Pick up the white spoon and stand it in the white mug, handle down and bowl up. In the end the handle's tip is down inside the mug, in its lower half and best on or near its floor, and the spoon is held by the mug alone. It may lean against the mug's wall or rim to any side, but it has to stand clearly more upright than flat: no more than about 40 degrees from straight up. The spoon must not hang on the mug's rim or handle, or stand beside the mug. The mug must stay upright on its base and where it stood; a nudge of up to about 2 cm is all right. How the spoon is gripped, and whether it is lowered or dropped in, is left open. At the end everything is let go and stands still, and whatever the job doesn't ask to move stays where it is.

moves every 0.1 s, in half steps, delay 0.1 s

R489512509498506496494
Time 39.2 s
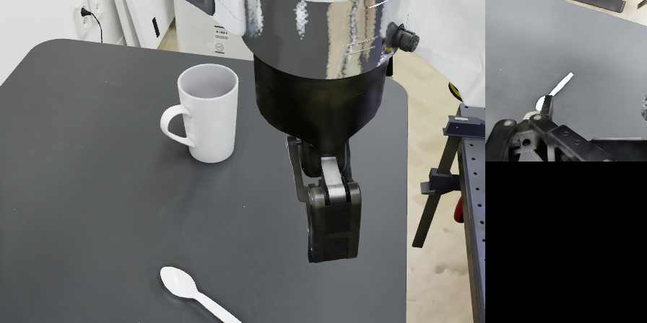C544 R516587321507599513509512401088e620474333

R479524521496512491494
R461542535493520485489
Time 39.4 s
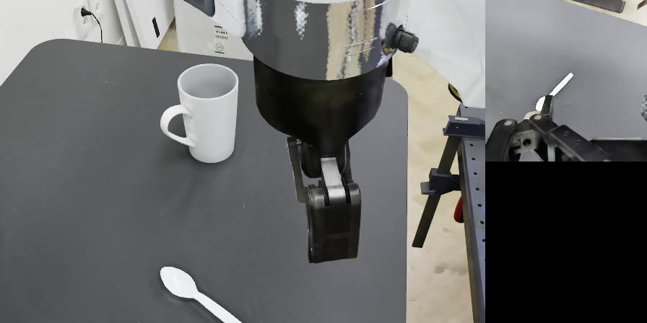C544 R516588322508599513509512401085e619474333

R444554547489526481495
R439556545489528481500
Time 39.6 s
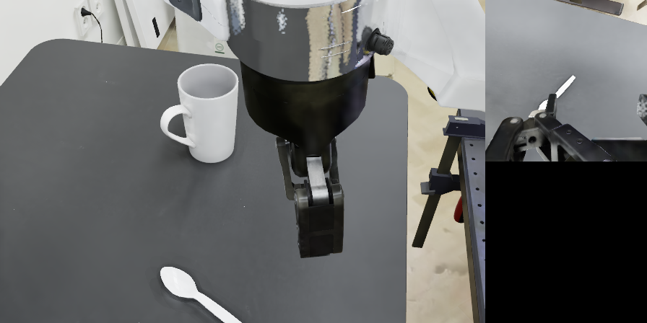C544 R515590324511599511505511401079e615473334

R432560544488530479495
R431560542487532477494
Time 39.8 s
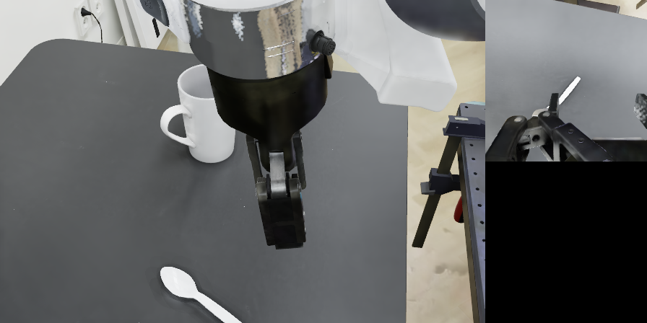C544 R511595329516598508499508400076e607474335

R437554535487530477495
R438556537487530475495
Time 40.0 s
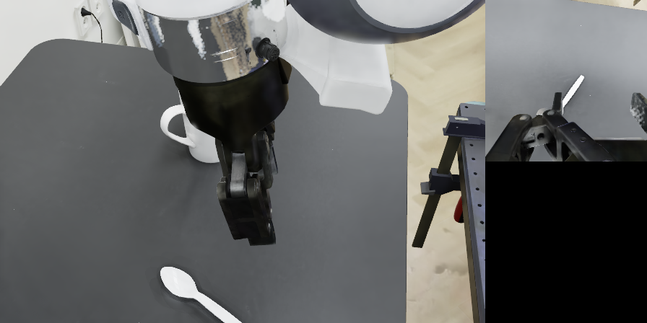C544 R506600333522598503491505401071e595475337

R438556539487530475494
R442552537489530476495
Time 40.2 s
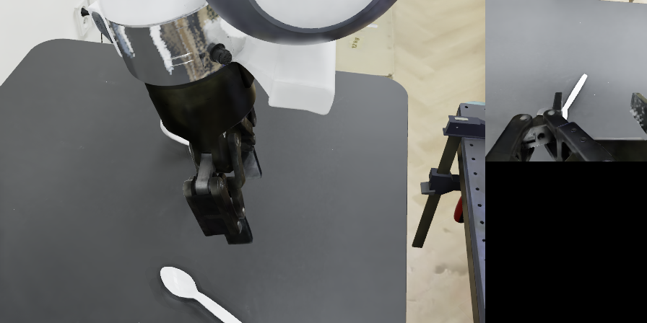C544 R502604336527596499485503401065e587478339

R440556538489530476494
R438560539488532474494
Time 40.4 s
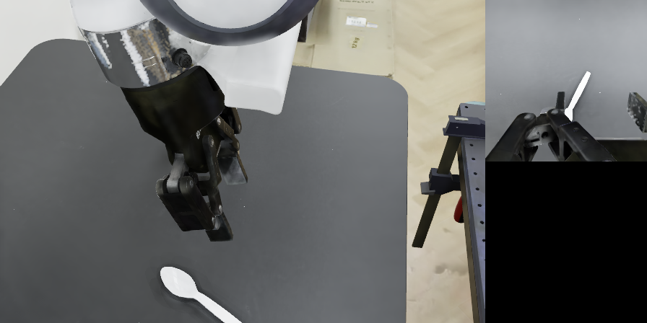C544 R498608339531595495479501402064e579481341

R443556534489530476500
R442560537487530477495
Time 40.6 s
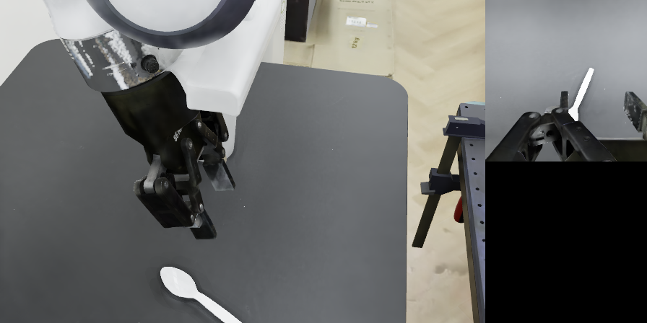C544 R496612342534594491474500403059e574483343

R442564537487530475495
R445560534489530476500
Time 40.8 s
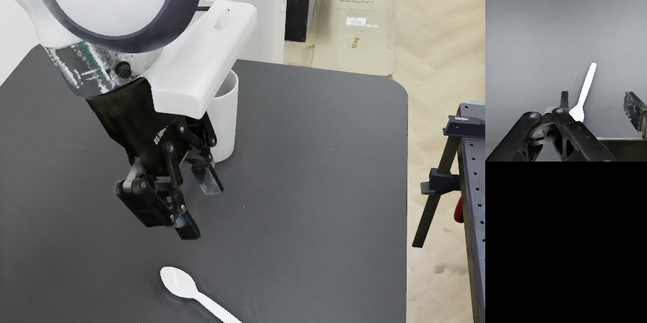C544 R491617346539591485466499406054e565489347

R445566534489530476494
R444570532488530474494
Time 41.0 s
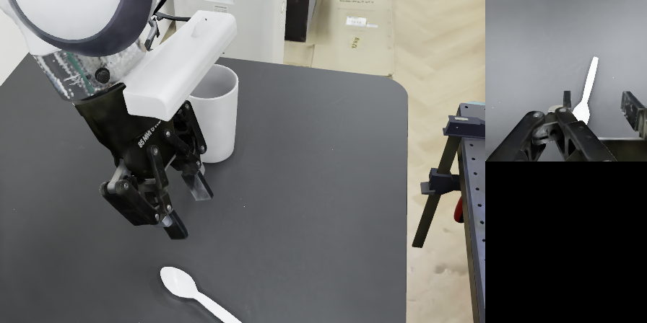C544 R489621348541589481461499408054e560493349

R449568527487530477495
R455566522488528479495
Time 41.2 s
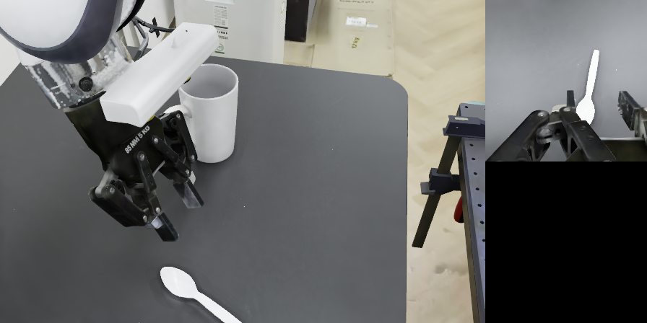C544 R486626350545586476455499410048e554499351

R464560518491524480495
R470548511493520484495
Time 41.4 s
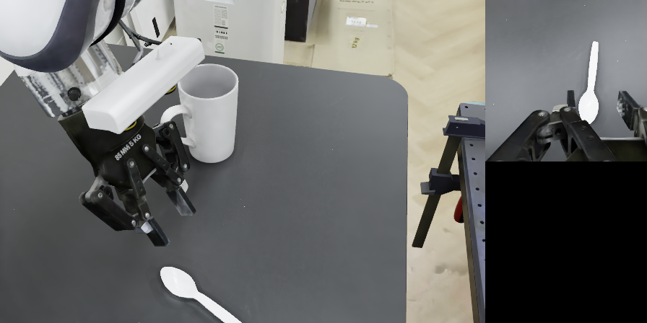C544 R484631352547584471450498413045e550506354

R476536506493516485500
R481528502495516489500
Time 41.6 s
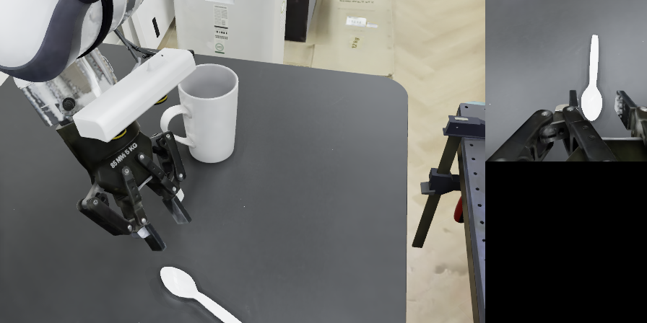C544 R482635353548582468447499415043e546511356

R487520501495514489500
R491518500496512491500
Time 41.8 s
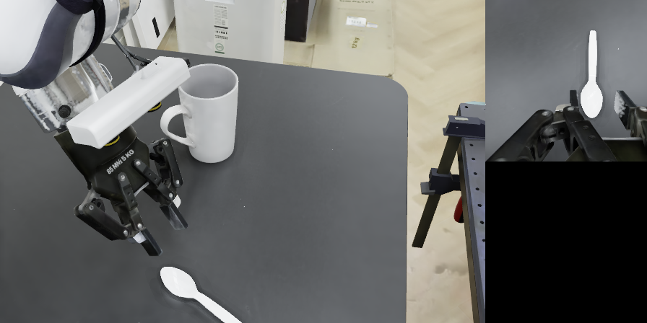C544 R481638354549580466445499417042e544514357

R496516500496512491500
R496514500496510491500
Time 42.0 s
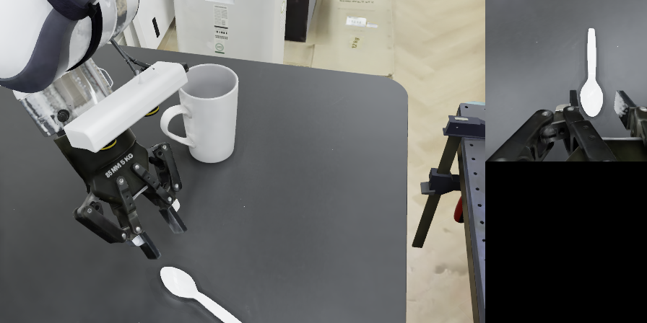C544 R481640354550579464443499418042e543517358

R499512498496510491500
R498512496496512491500
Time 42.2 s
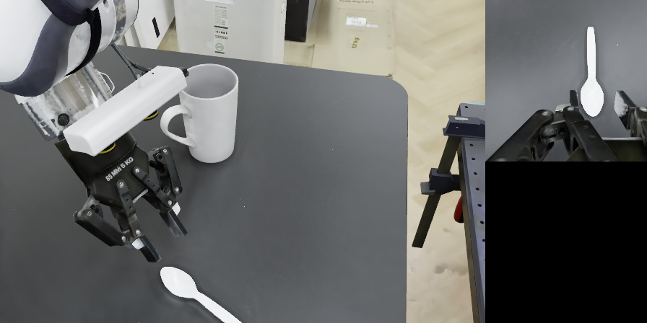C544 R481641354550579463442499419042e543518358

R498508496497510493500
R499502498499508494500
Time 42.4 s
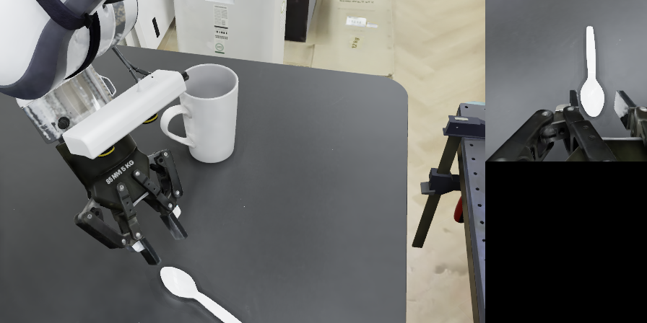C544 R481642354550578462441499419042e542519359

R499498498500506496500
R499494498500506496500
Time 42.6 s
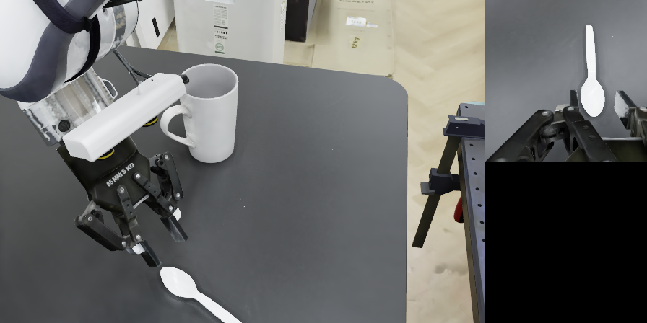C544 R481643353550577462440499420042e542520359

R499494498498506496500
R499494498498506496500
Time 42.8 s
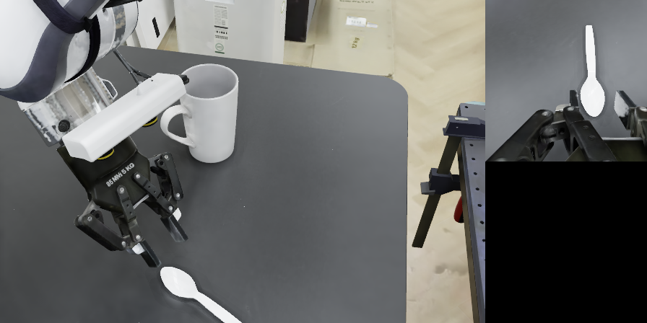C544 R481643353550577462440500420042e542520359

R500496500
hold
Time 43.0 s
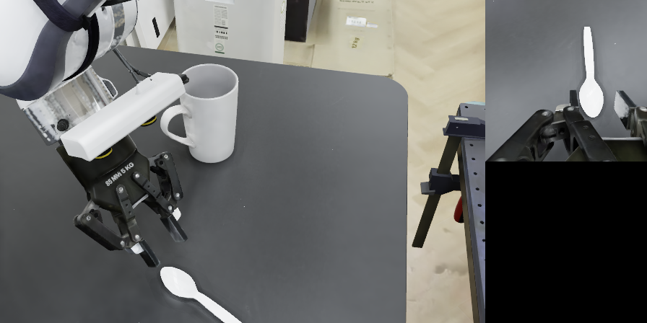C544 R481642353550577461439500421042e542520359

hold
hold
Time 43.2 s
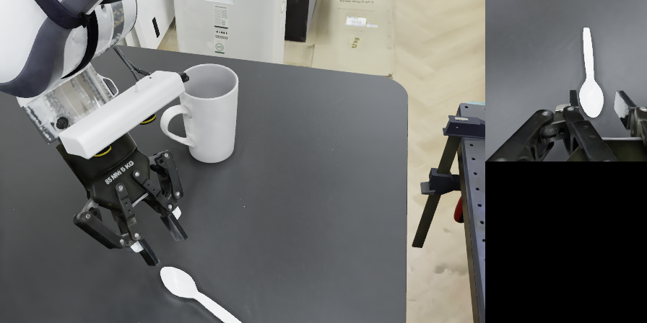C544 R481642353550577460438500421042e542520359

hold
hold
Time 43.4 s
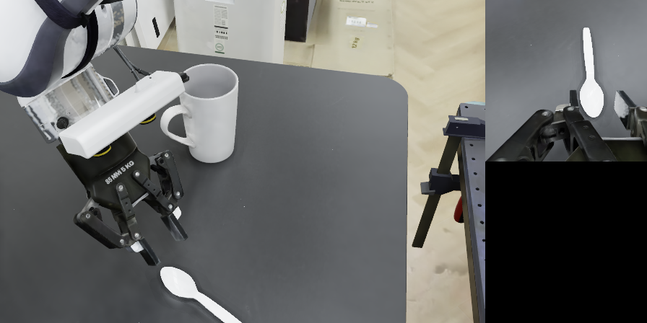C544 R481642353551576460438500422042e542520359

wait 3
R509506491
R518514481
R534528467
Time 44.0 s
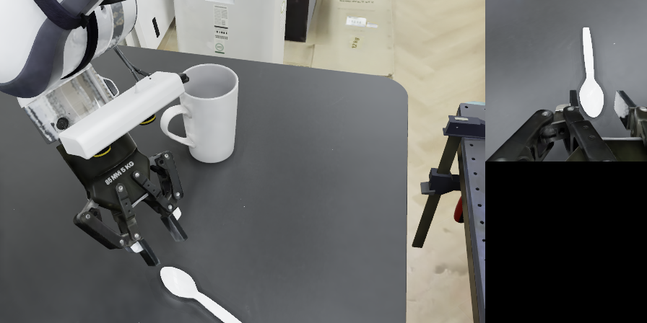C544 R481643353551576459438500422042e542520359

R545538460500498500500
R539536465
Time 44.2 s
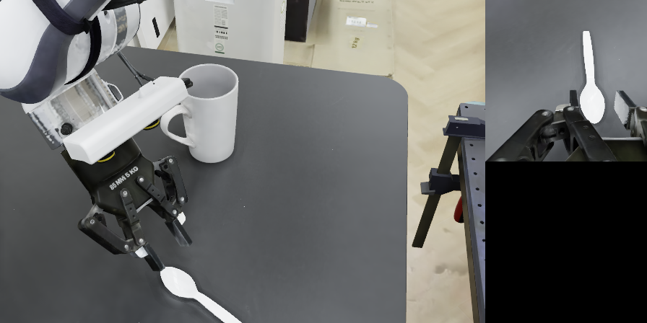C544 R483645351552575459438500422042e542520359

R536534468
R532530473504498505500
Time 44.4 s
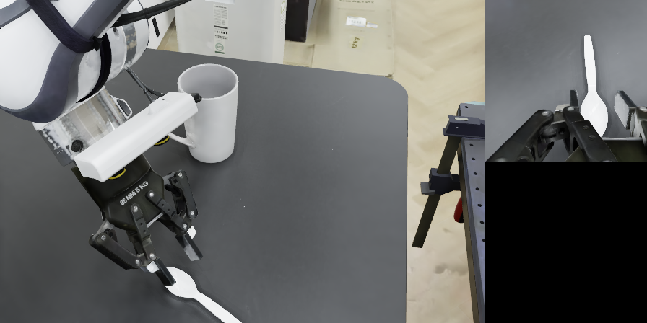C544 R486647349553574459438500422042e542520359

R527524477502498505500
R523520479503498507500
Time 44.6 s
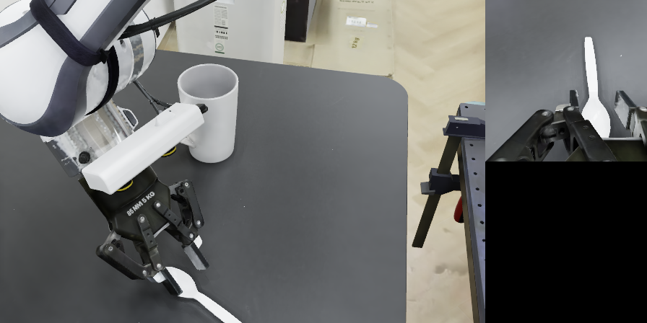C544 R488650347553574459438501422042e541520358

R520516482503498507500
R519514485503498507500
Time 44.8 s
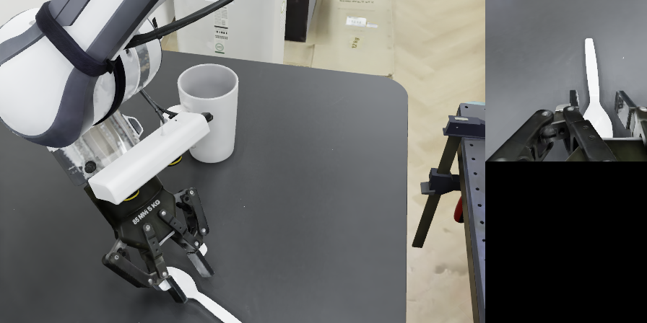C544 R489651346553574459438501422042e541520358

R517508488502498505500
R515506489502498505491
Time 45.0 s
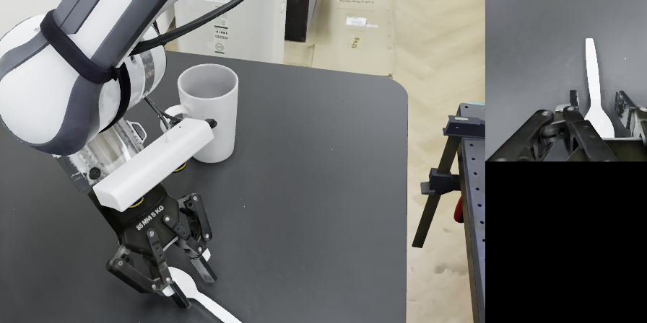C544 R490653345553574459438501422042e541520358

R513508490502498505491
R510506489503496507493
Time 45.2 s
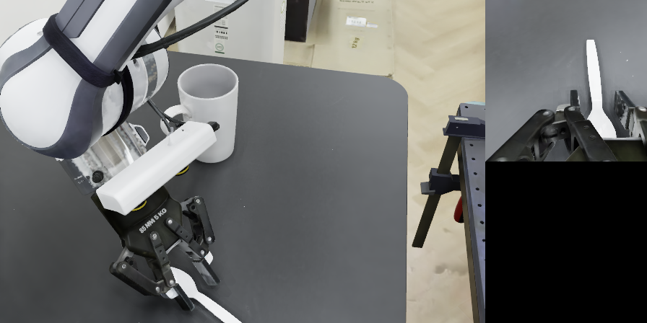C544 R490653345553574459438501422037e541520358

R510508489503496507500
R508508490503496507500
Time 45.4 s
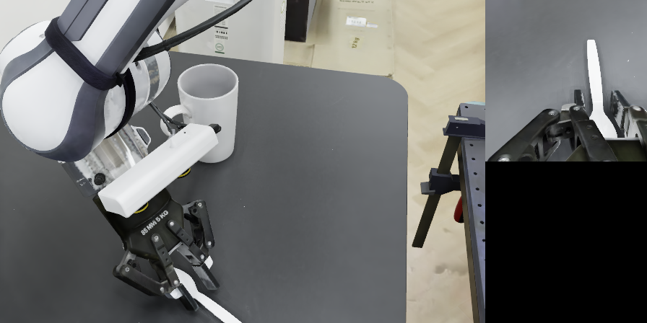C544 R491654345553575459438501422033e541520357

R509506491502498505495
R508504494502498505495
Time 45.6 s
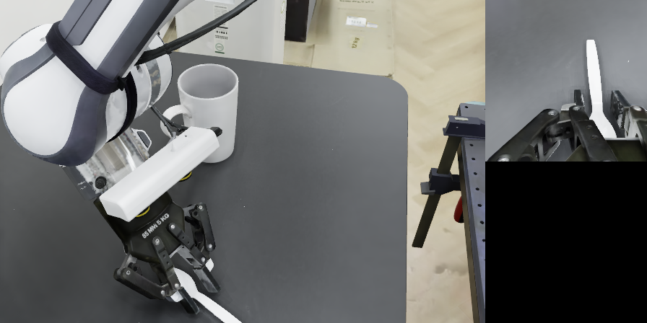C544 R491655344553575459438501422033e541520357

R506502495502498505500
R506502495502498505500
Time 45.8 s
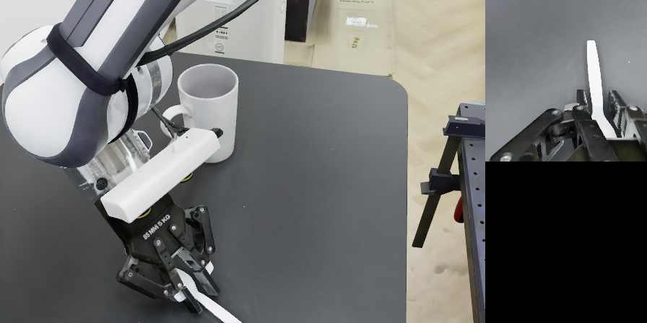C544 R491655344553575459438501422028e541520357

R505502496502498505500
R505502496502498505500
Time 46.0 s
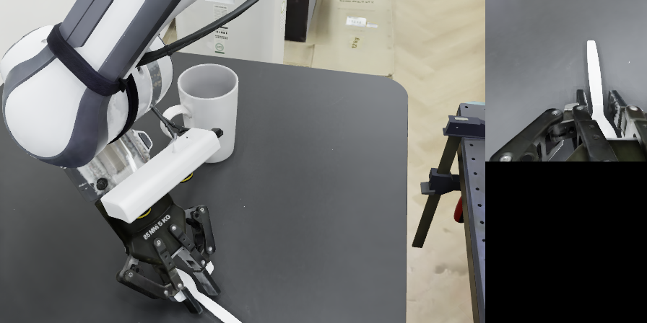C544 R491655344553575459438501422028e541520357

R506502495502498505472
R506500495501498506472
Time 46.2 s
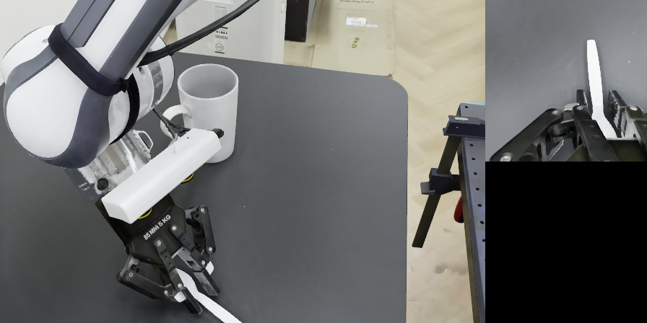C544 R491655344552576460438501422026e542520357

R507502497500498504475
R507502501500498500485
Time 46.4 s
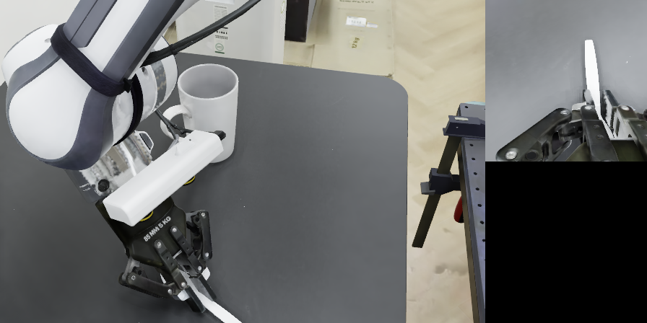C544 R491655343551576460438501422010e542519356

R506500504498498501490
R502500504498498501490
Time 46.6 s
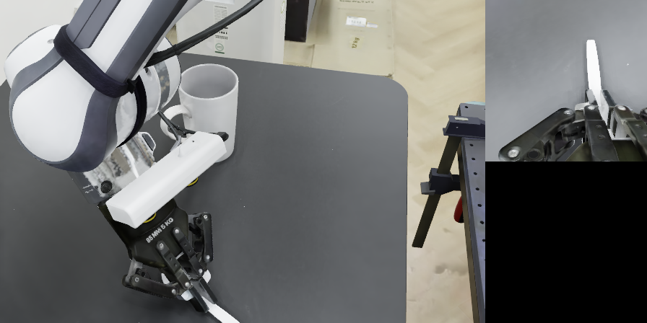C544 R492655343551577460438501422010e542518356

R502500504498498501490
R502500504
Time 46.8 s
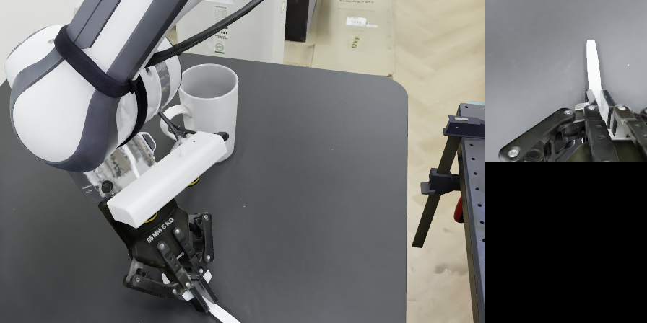C544 R492655343551577460438500421010e542518356

R500500504
R500500504
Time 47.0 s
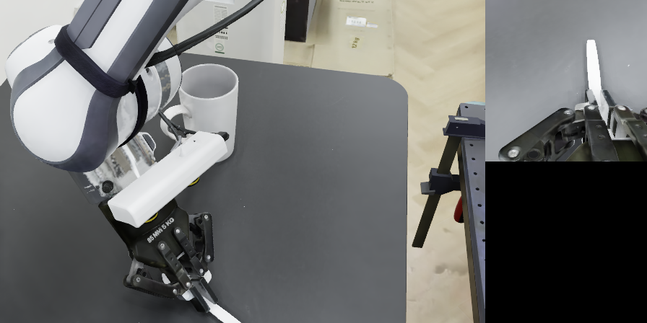C544 R492655343551576460439500421010e542518356

R500500504
R500500504
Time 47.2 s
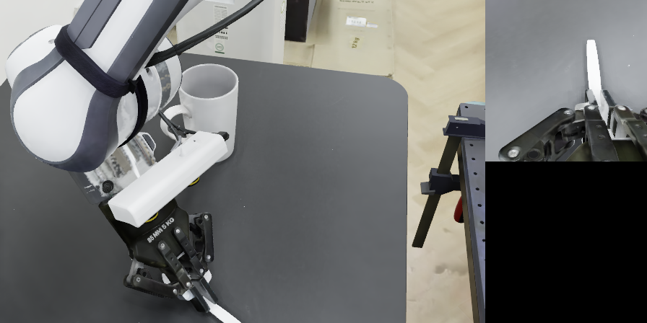C544 R492655343551577460439500421010e542518356

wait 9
R500484500502500499490
R500468500503500501490
R500434509510500513490
R499400518519498522490
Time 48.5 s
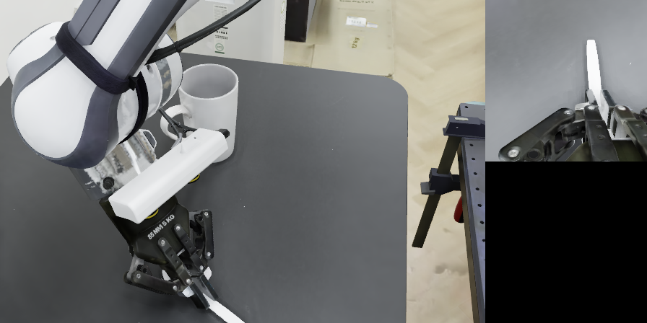C544 R492654344550577460438500421010e543517356

R500368535528498533490
R508348551533498540490
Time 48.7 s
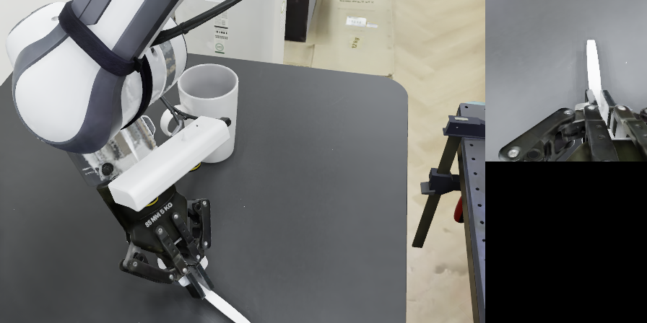C544 R490647347544582464438498421010e548509355

R513346569539498544490
R521352581540500545490
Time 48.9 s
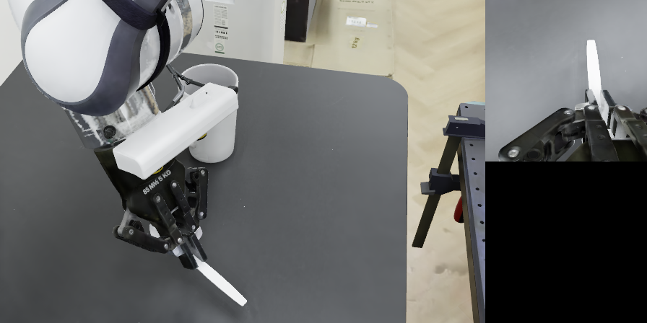C544 R489639351537587469439498421010e553502354

R523368590540500545490
R522380598540502545490
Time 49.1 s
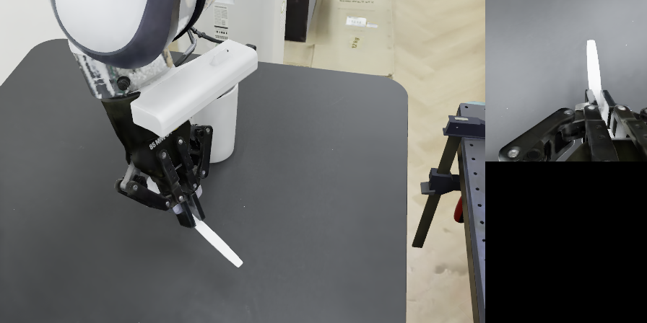C544 R488629358527594477439498421010e562492351

R519392605539502544490
R514400610538502544490
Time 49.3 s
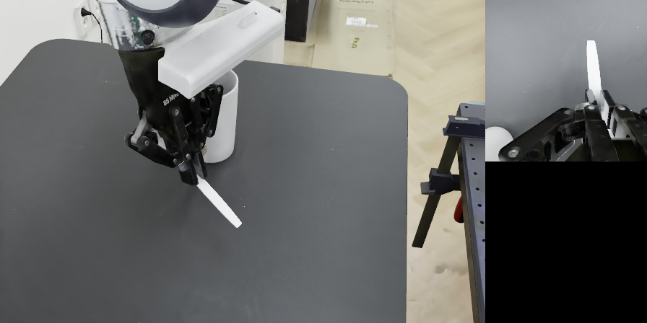C544 R489620366516598486440499420010e572485350

R512416600533502540490
R510432590530502537490
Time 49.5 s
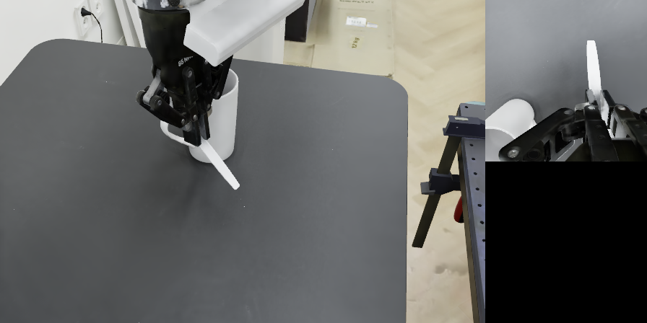C544 R490612378502600497440499420010e581480348

R507442583528502533490
R503460556520502524490
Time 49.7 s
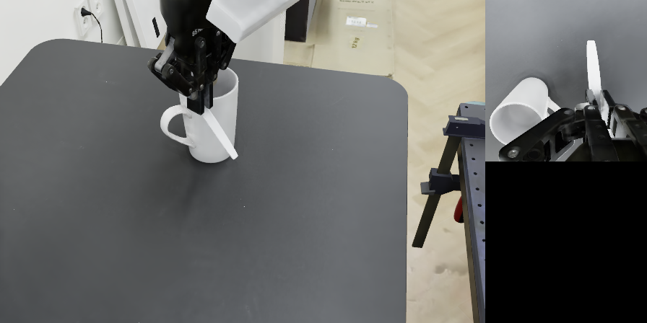C544 R490609385494600504440499420010e586478348

R501464556519502522490
R496464563520502524490
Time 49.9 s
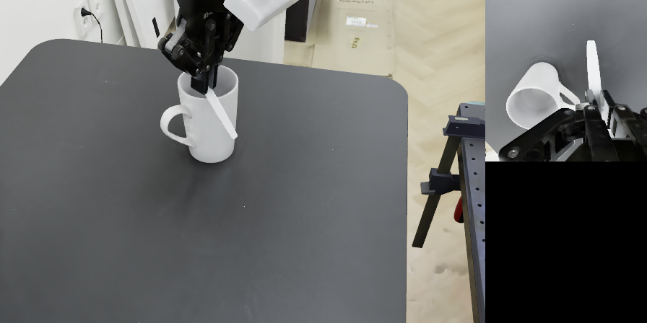C544 R491607389490599507440500420010e589477348

R494462579522502530490
R497468561517504523490
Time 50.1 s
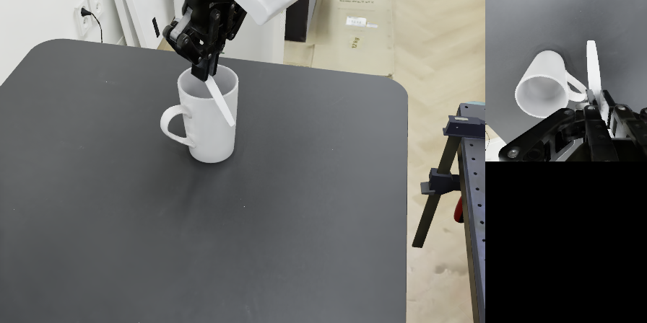C544 R490605396482597513440500420010e591477348

R497474556516502521490
R494476549515502519490
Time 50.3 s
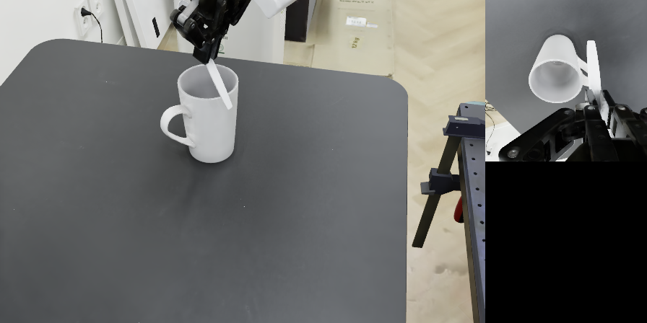C544 R491604400478596516439500420010e591477349

R491478548515502519490
R491480539512502517490
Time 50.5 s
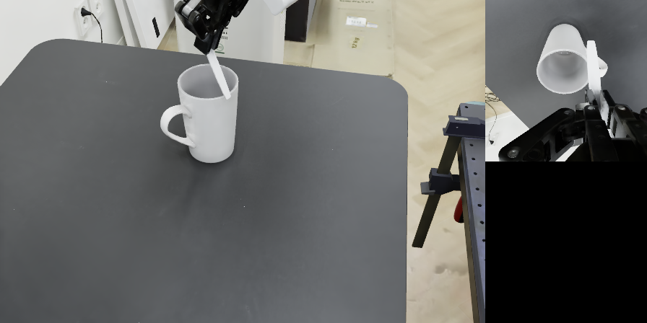C544 R491603405473594521440500420010e592477350

R491484533511502515490
R490486526508502514490
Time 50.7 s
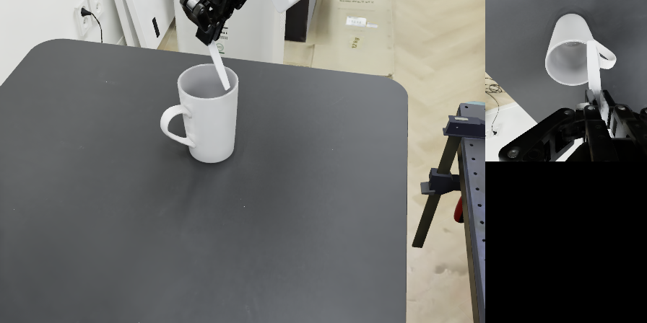C544 R491602408470593523439500420010e592477350

R488490523508502512490
R488492521507502510490
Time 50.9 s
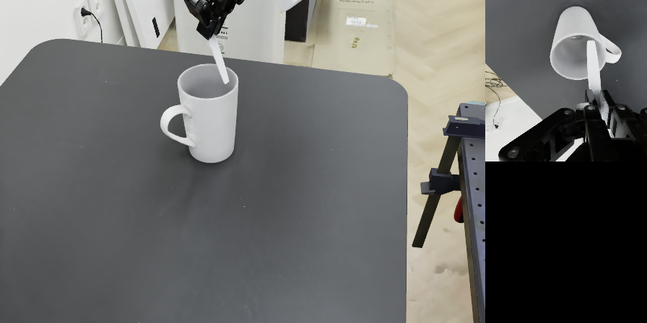C544 R492602410468591525439500421010e592477350

R487494519506502508490
R486494513503502507490
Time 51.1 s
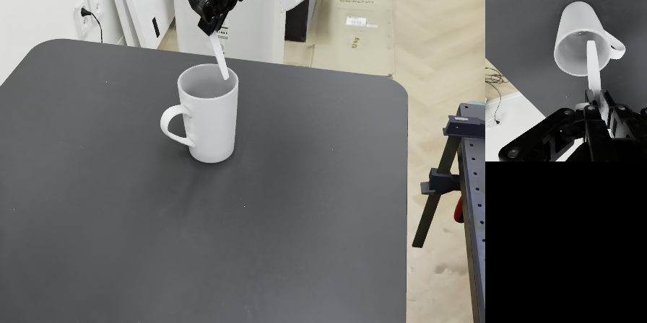C544 R492601411467591526439500421010e593477351

R484496514503502507490
R485496516505500506490
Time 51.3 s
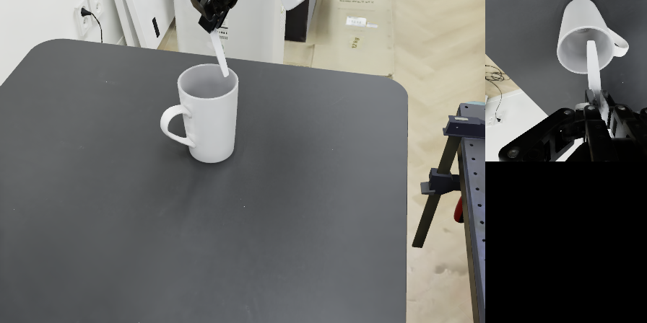C544 R492601412466590526439500421010e592477351

R484498514505500506490
R485498511502500505490
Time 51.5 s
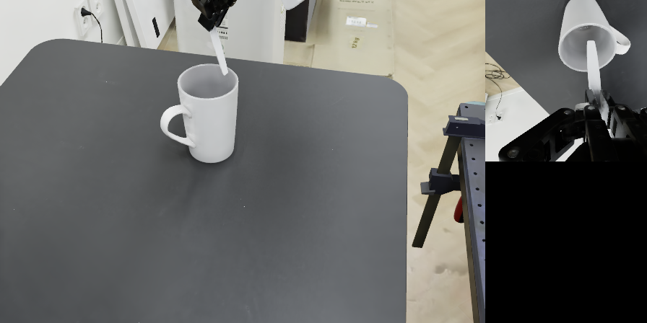C544 R492601414465590527439500420010e592477351

R485498505
R485496500
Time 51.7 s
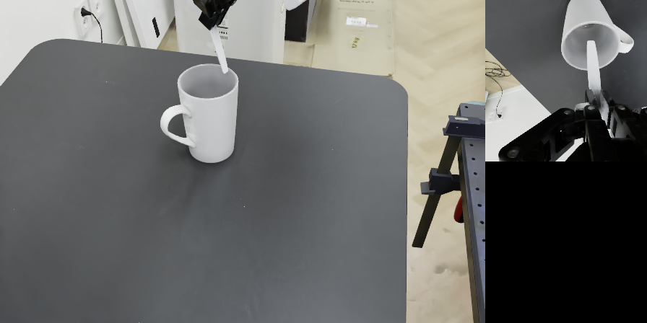C544 R492601414465589528439500421010e592477352

R484496498
R484496498
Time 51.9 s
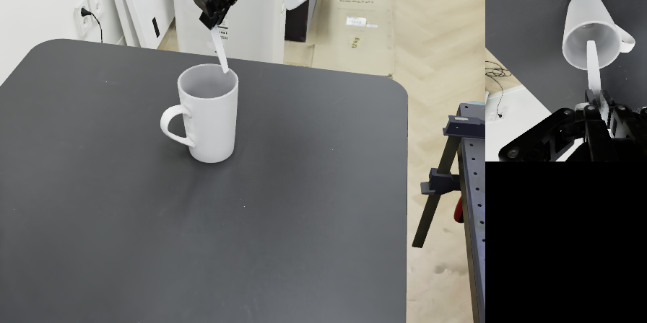C544 R492601414464589528439500421010e592477352

R486498498
R488498499
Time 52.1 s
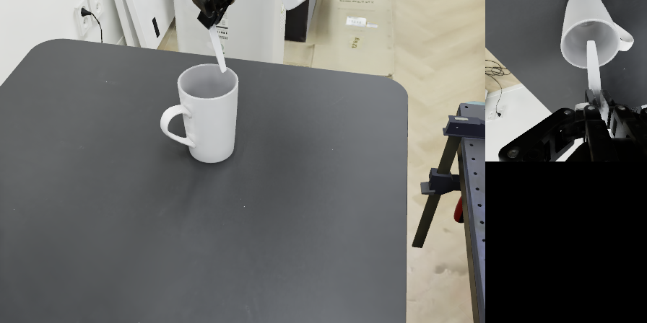C544 R491601414464589528439500420010e592477352

R492498501
R493498503
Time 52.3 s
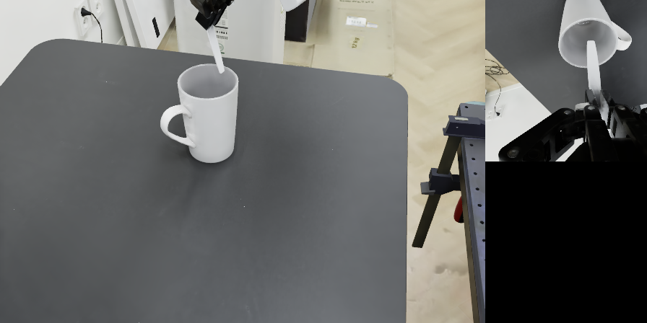C544 R491601414463589528440500420010e591477352

R495498504
R497500503
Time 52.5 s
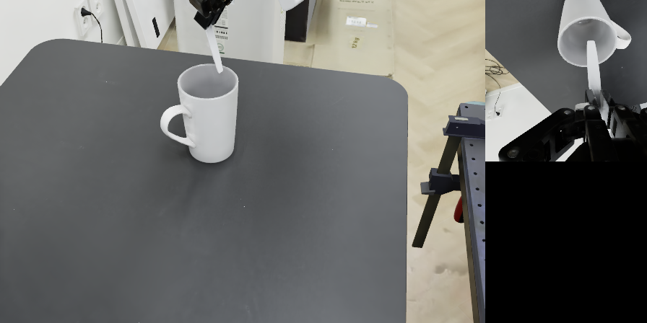C544 R490601414463589528439499420010e591477352

hold
hold
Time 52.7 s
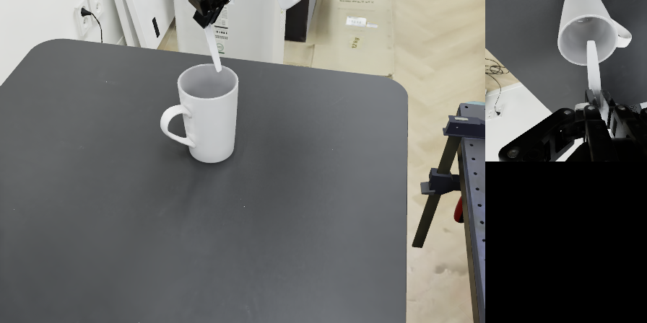C544 R490601414463589528439499421010e591477352

hold
hold
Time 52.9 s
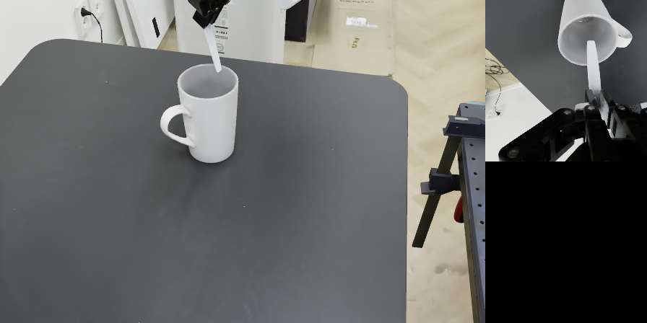C544 R490601414463589528439499421010e591477352

hold
R500518500
R498536501
R496564502
R496586502
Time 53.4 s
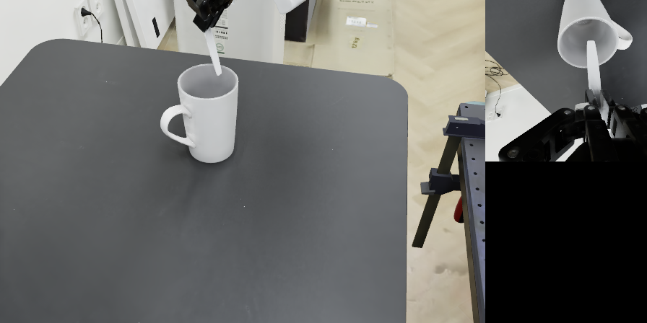C544 R490604414463589527439499421010e588478353

R497570503
R497572503
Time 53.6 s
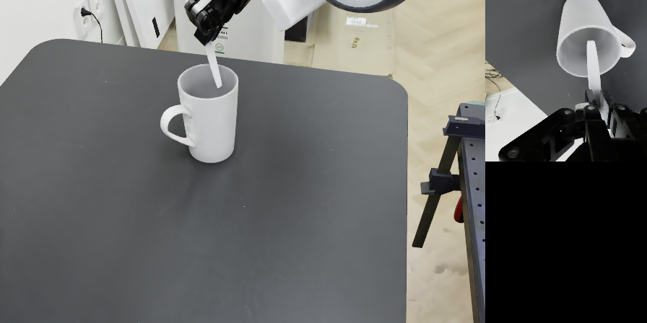C544 R490611414463589527438499421010e584480355

R495564502
R492558501
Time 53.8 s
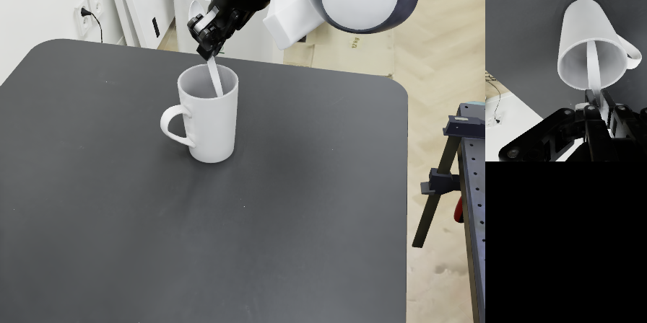C544 R490616415463589527438498421010e580482356

R494554501
R494546501
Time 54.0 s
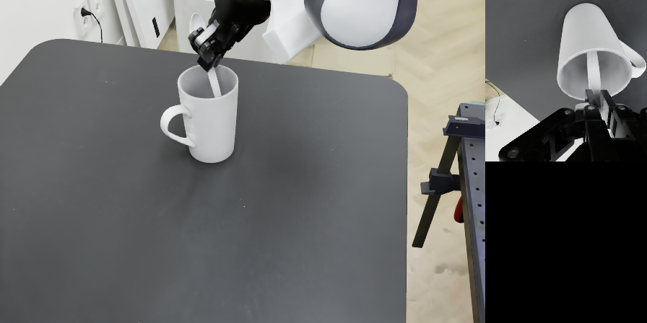C544 R490620414463589527438498421010e576484357

R494538501
R495532502
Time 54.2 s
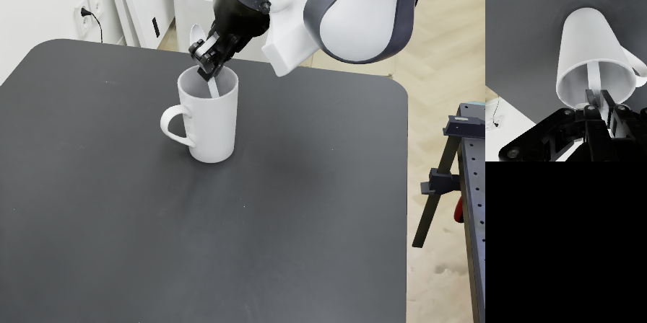C544 R490623414463589527438499421010e573486358

R495520502
R495516502
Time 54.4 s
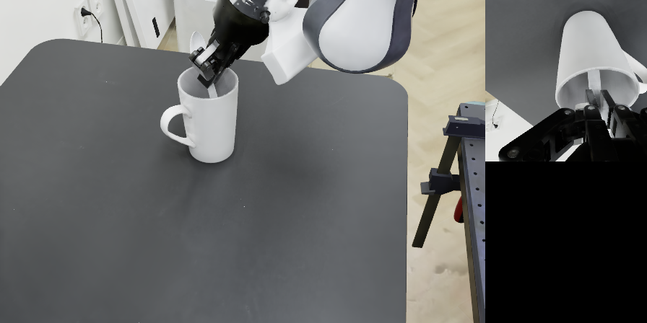C544 R490626414463589527439499421010e571487359

R496514502
R497514499
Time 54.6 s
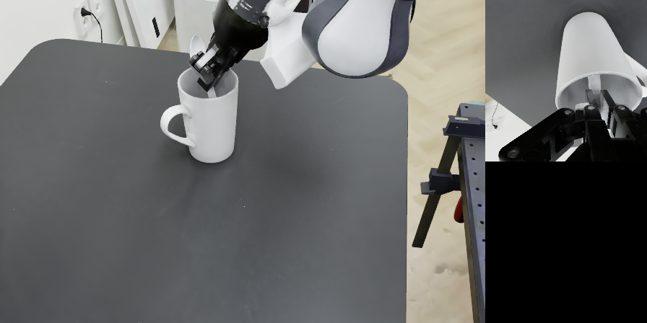C544 R490627415463589527439499421010e570488359

R497514499
R497512499
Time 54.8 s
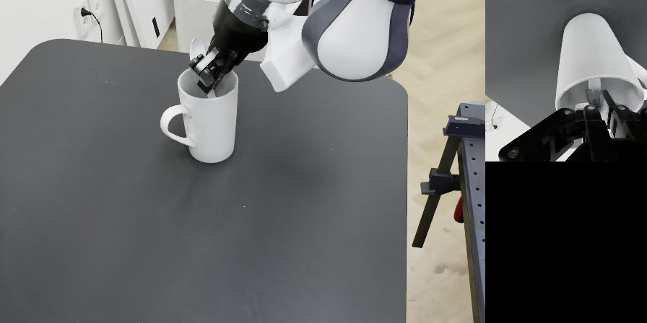C544 R490628415463589527439499421010e569489359

R498510501
R498506501
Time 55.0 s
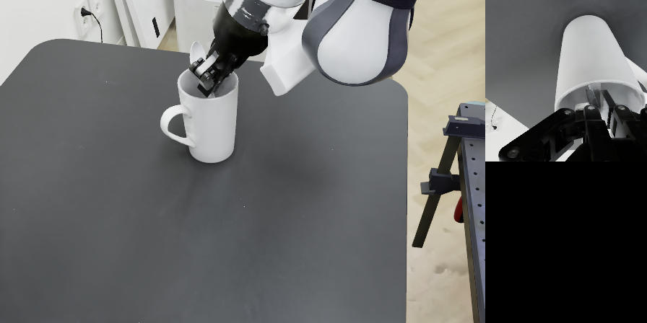C544 R490629414463589527439499421010e568490359

hold
hold
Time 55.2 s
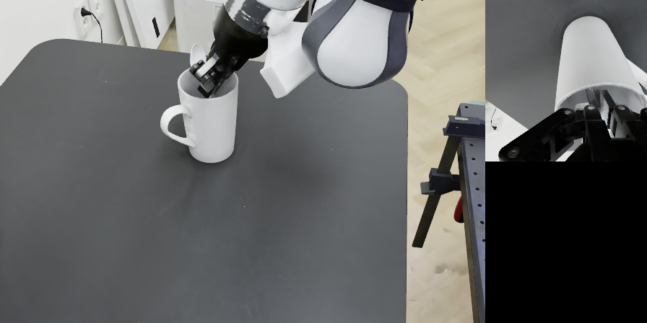C544 R490630415463589527439499421010e568490360

hold
R497496499
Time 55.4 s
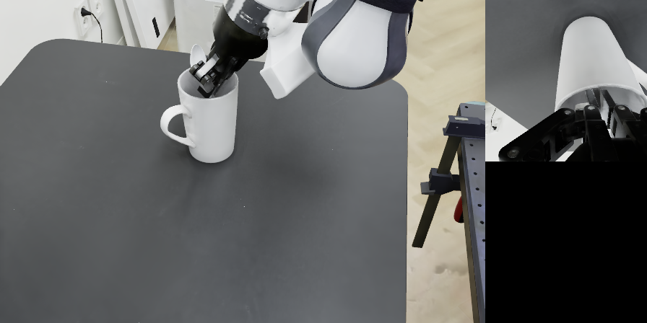C544 R490630415463589527439499421010e568490359

hold
hold
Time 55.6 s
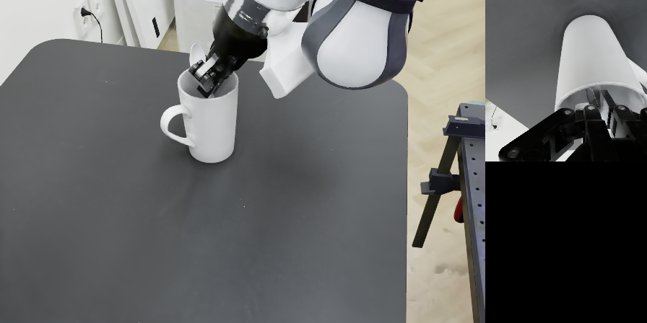C544 R490629415463589528439499421010e567490359

hold
hold
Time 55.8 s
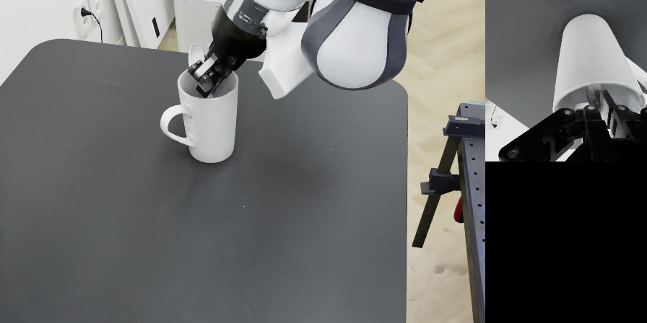C544 R489629414463589528439499421010e567490359

hold
hold
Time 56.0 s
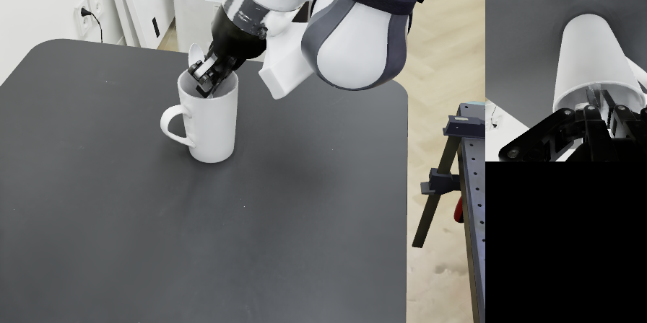C544 R489629415463589528439500421010e567490358

hold
R502500499500500500521
R502500499500500500521
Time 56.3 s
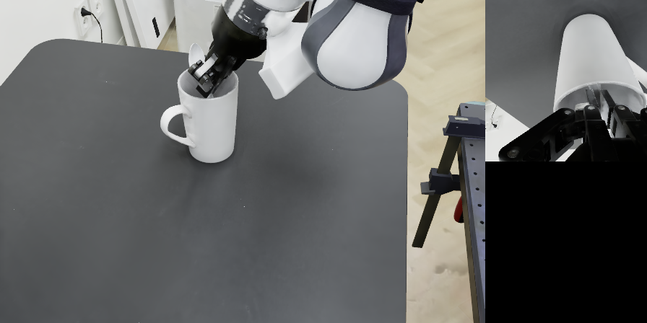C544 R489629415463589528439500421010e567490358

R502500499500500500521
R502500499500500500512
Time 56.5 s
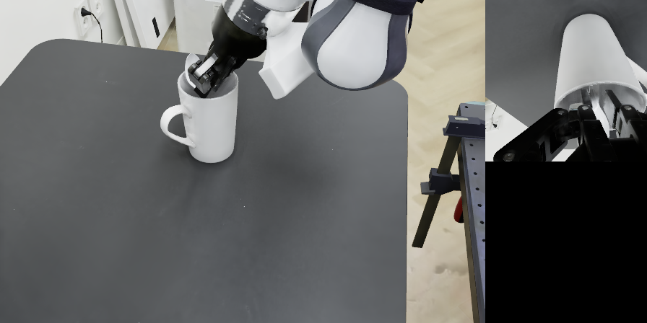C544 R489629415463589528439500421029e567490358

hold
hold
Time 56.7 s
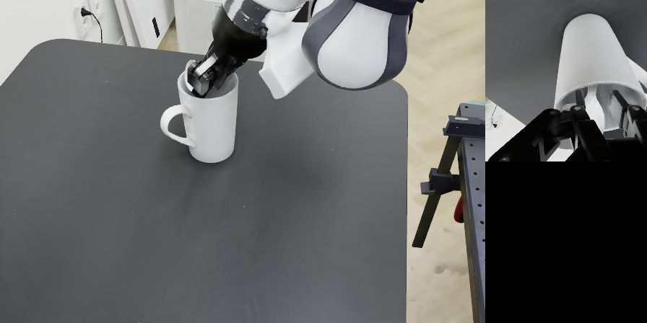C544 R489629415463589528439500421031e567490358

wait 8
R501482497
R505464496
R513418490500500500540
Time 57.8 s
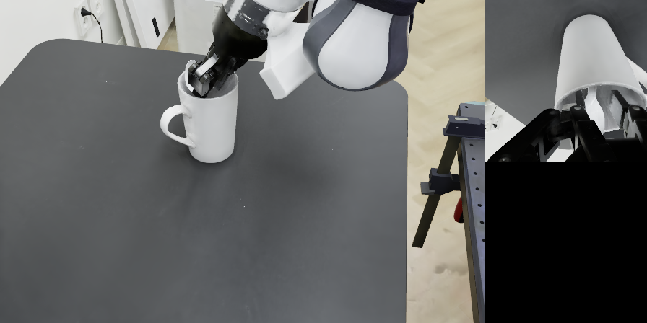C544 R489629415463588528439500421032e568490358

R523378483500500500540
R531366477499500498540
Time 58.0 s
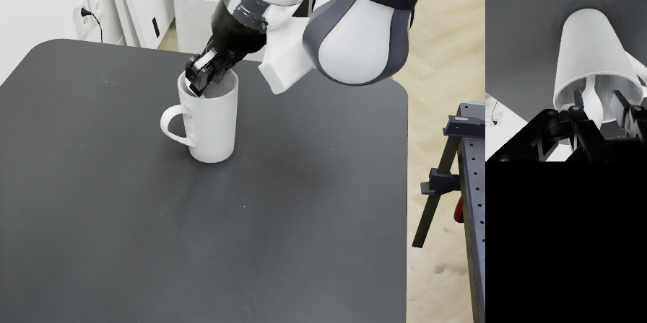C544 R489625415462588529439499421039e570488357

R540368471498500496540
R538408472498498495535
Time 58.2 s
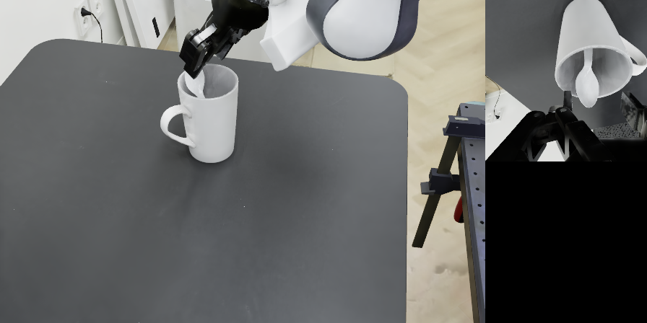C544 R490614414461587530439500421063e579482354

R533448476496500495526
R525478482496500495516
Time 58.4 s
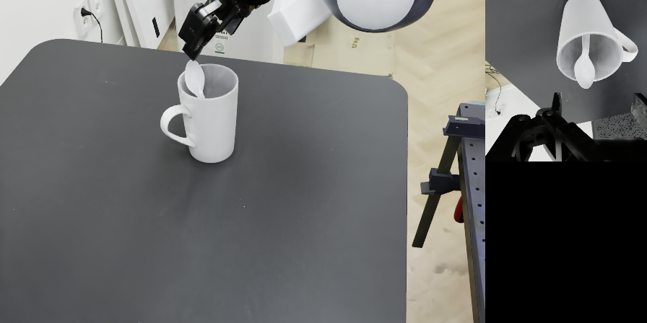C544 R491608413461587529439499421082e585479352

R517494490498500495507
R513498494
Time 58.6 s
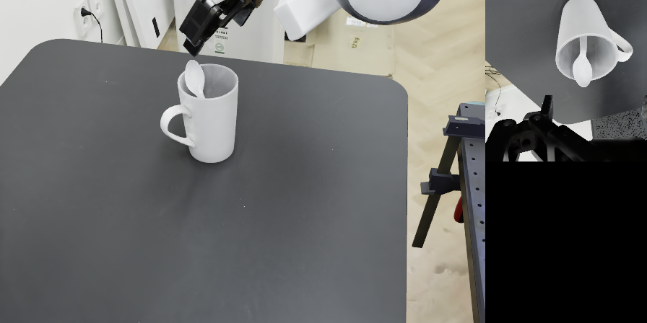C544 R492607412461587529439499421088e587479352

R509496496
R507492497
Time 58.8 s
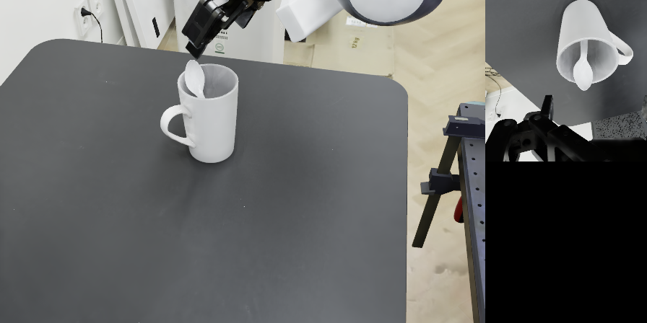C544 R493608412462588529439499421088e587479352

R504490498
R503492501
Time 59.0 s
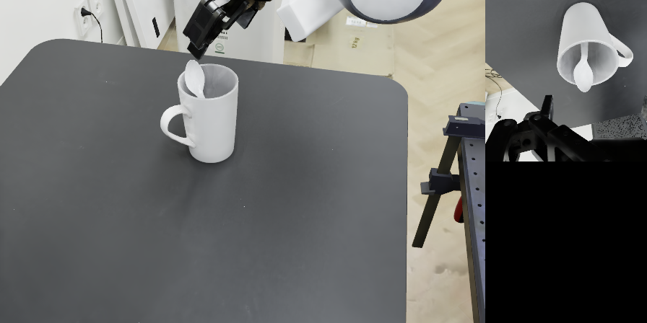C544 R494608411463588528439500421088e588478351

R502496499
hold
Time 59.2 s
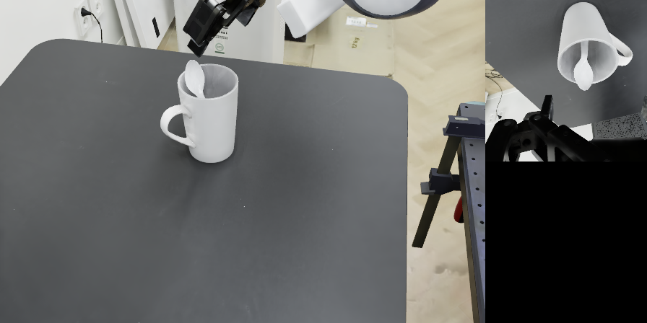C544 R494607411463588528439500421088e589478351

hold
hold
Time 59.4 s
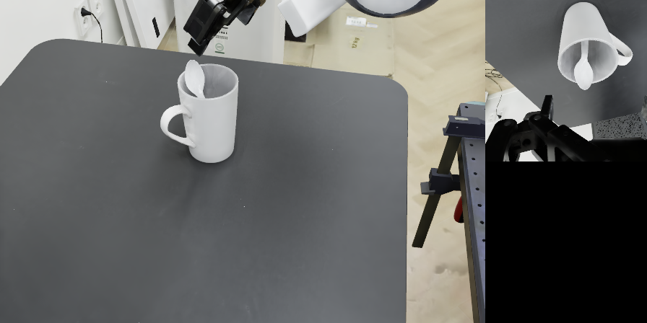C544 R494607411463589528439500421088e589478351

hold
hold
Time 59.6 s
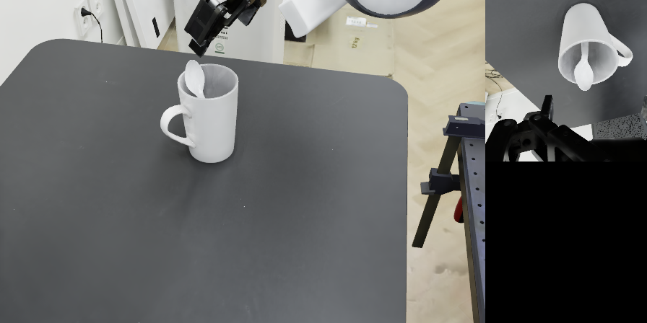C544 R494607411463589528439500421088e589478351

hold
hold
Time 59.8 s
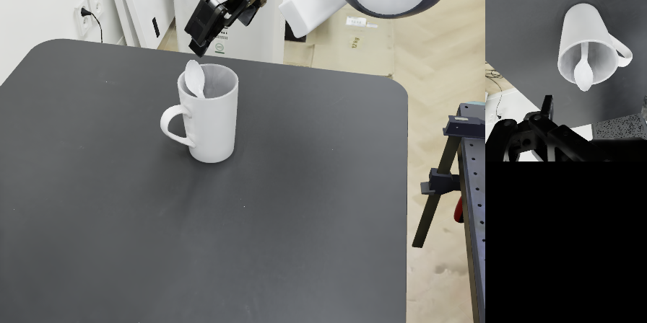C544 R494607411463589528439500421088e589478351

hold
hold
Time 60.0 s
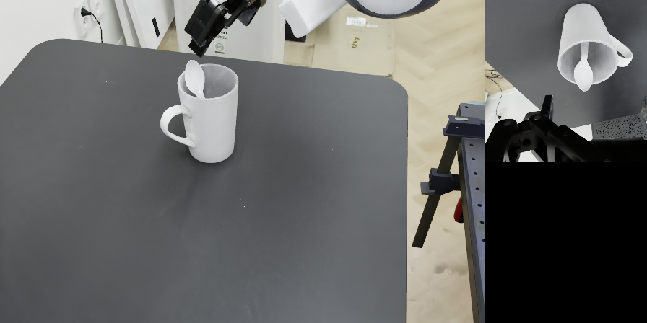C544 R494607411463589528439500421088e589478351

hold
hold
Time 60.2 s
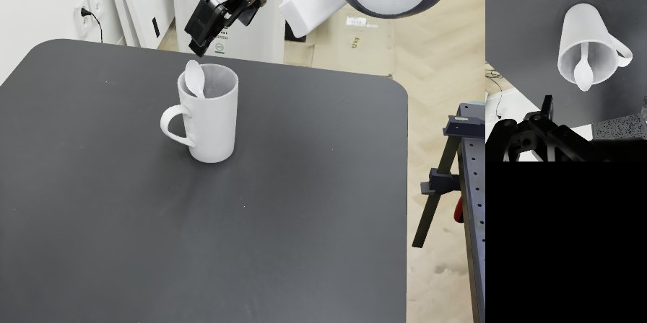C544 R494607411463589528439500421088e589478351

hold
hold
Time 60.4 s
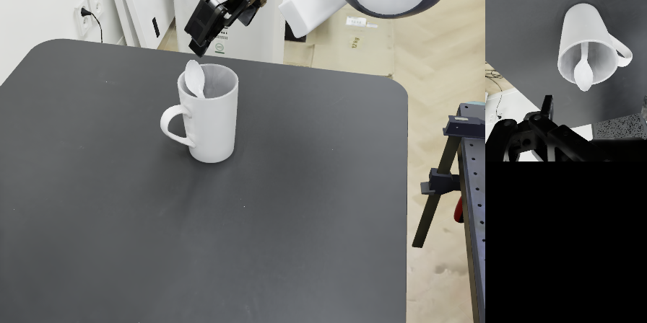C544 R494607411463589528439500421088e589478351

hold
hold
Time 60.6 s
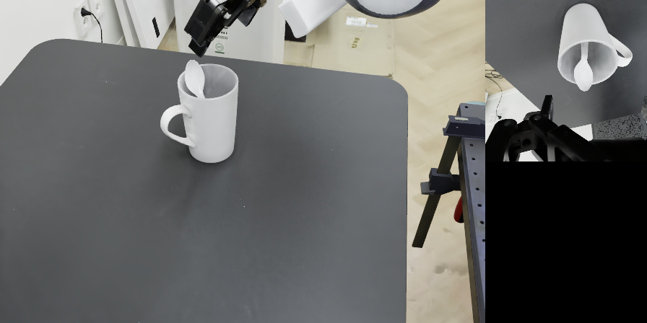C544 R494607411463589528439500421088e589478351

done
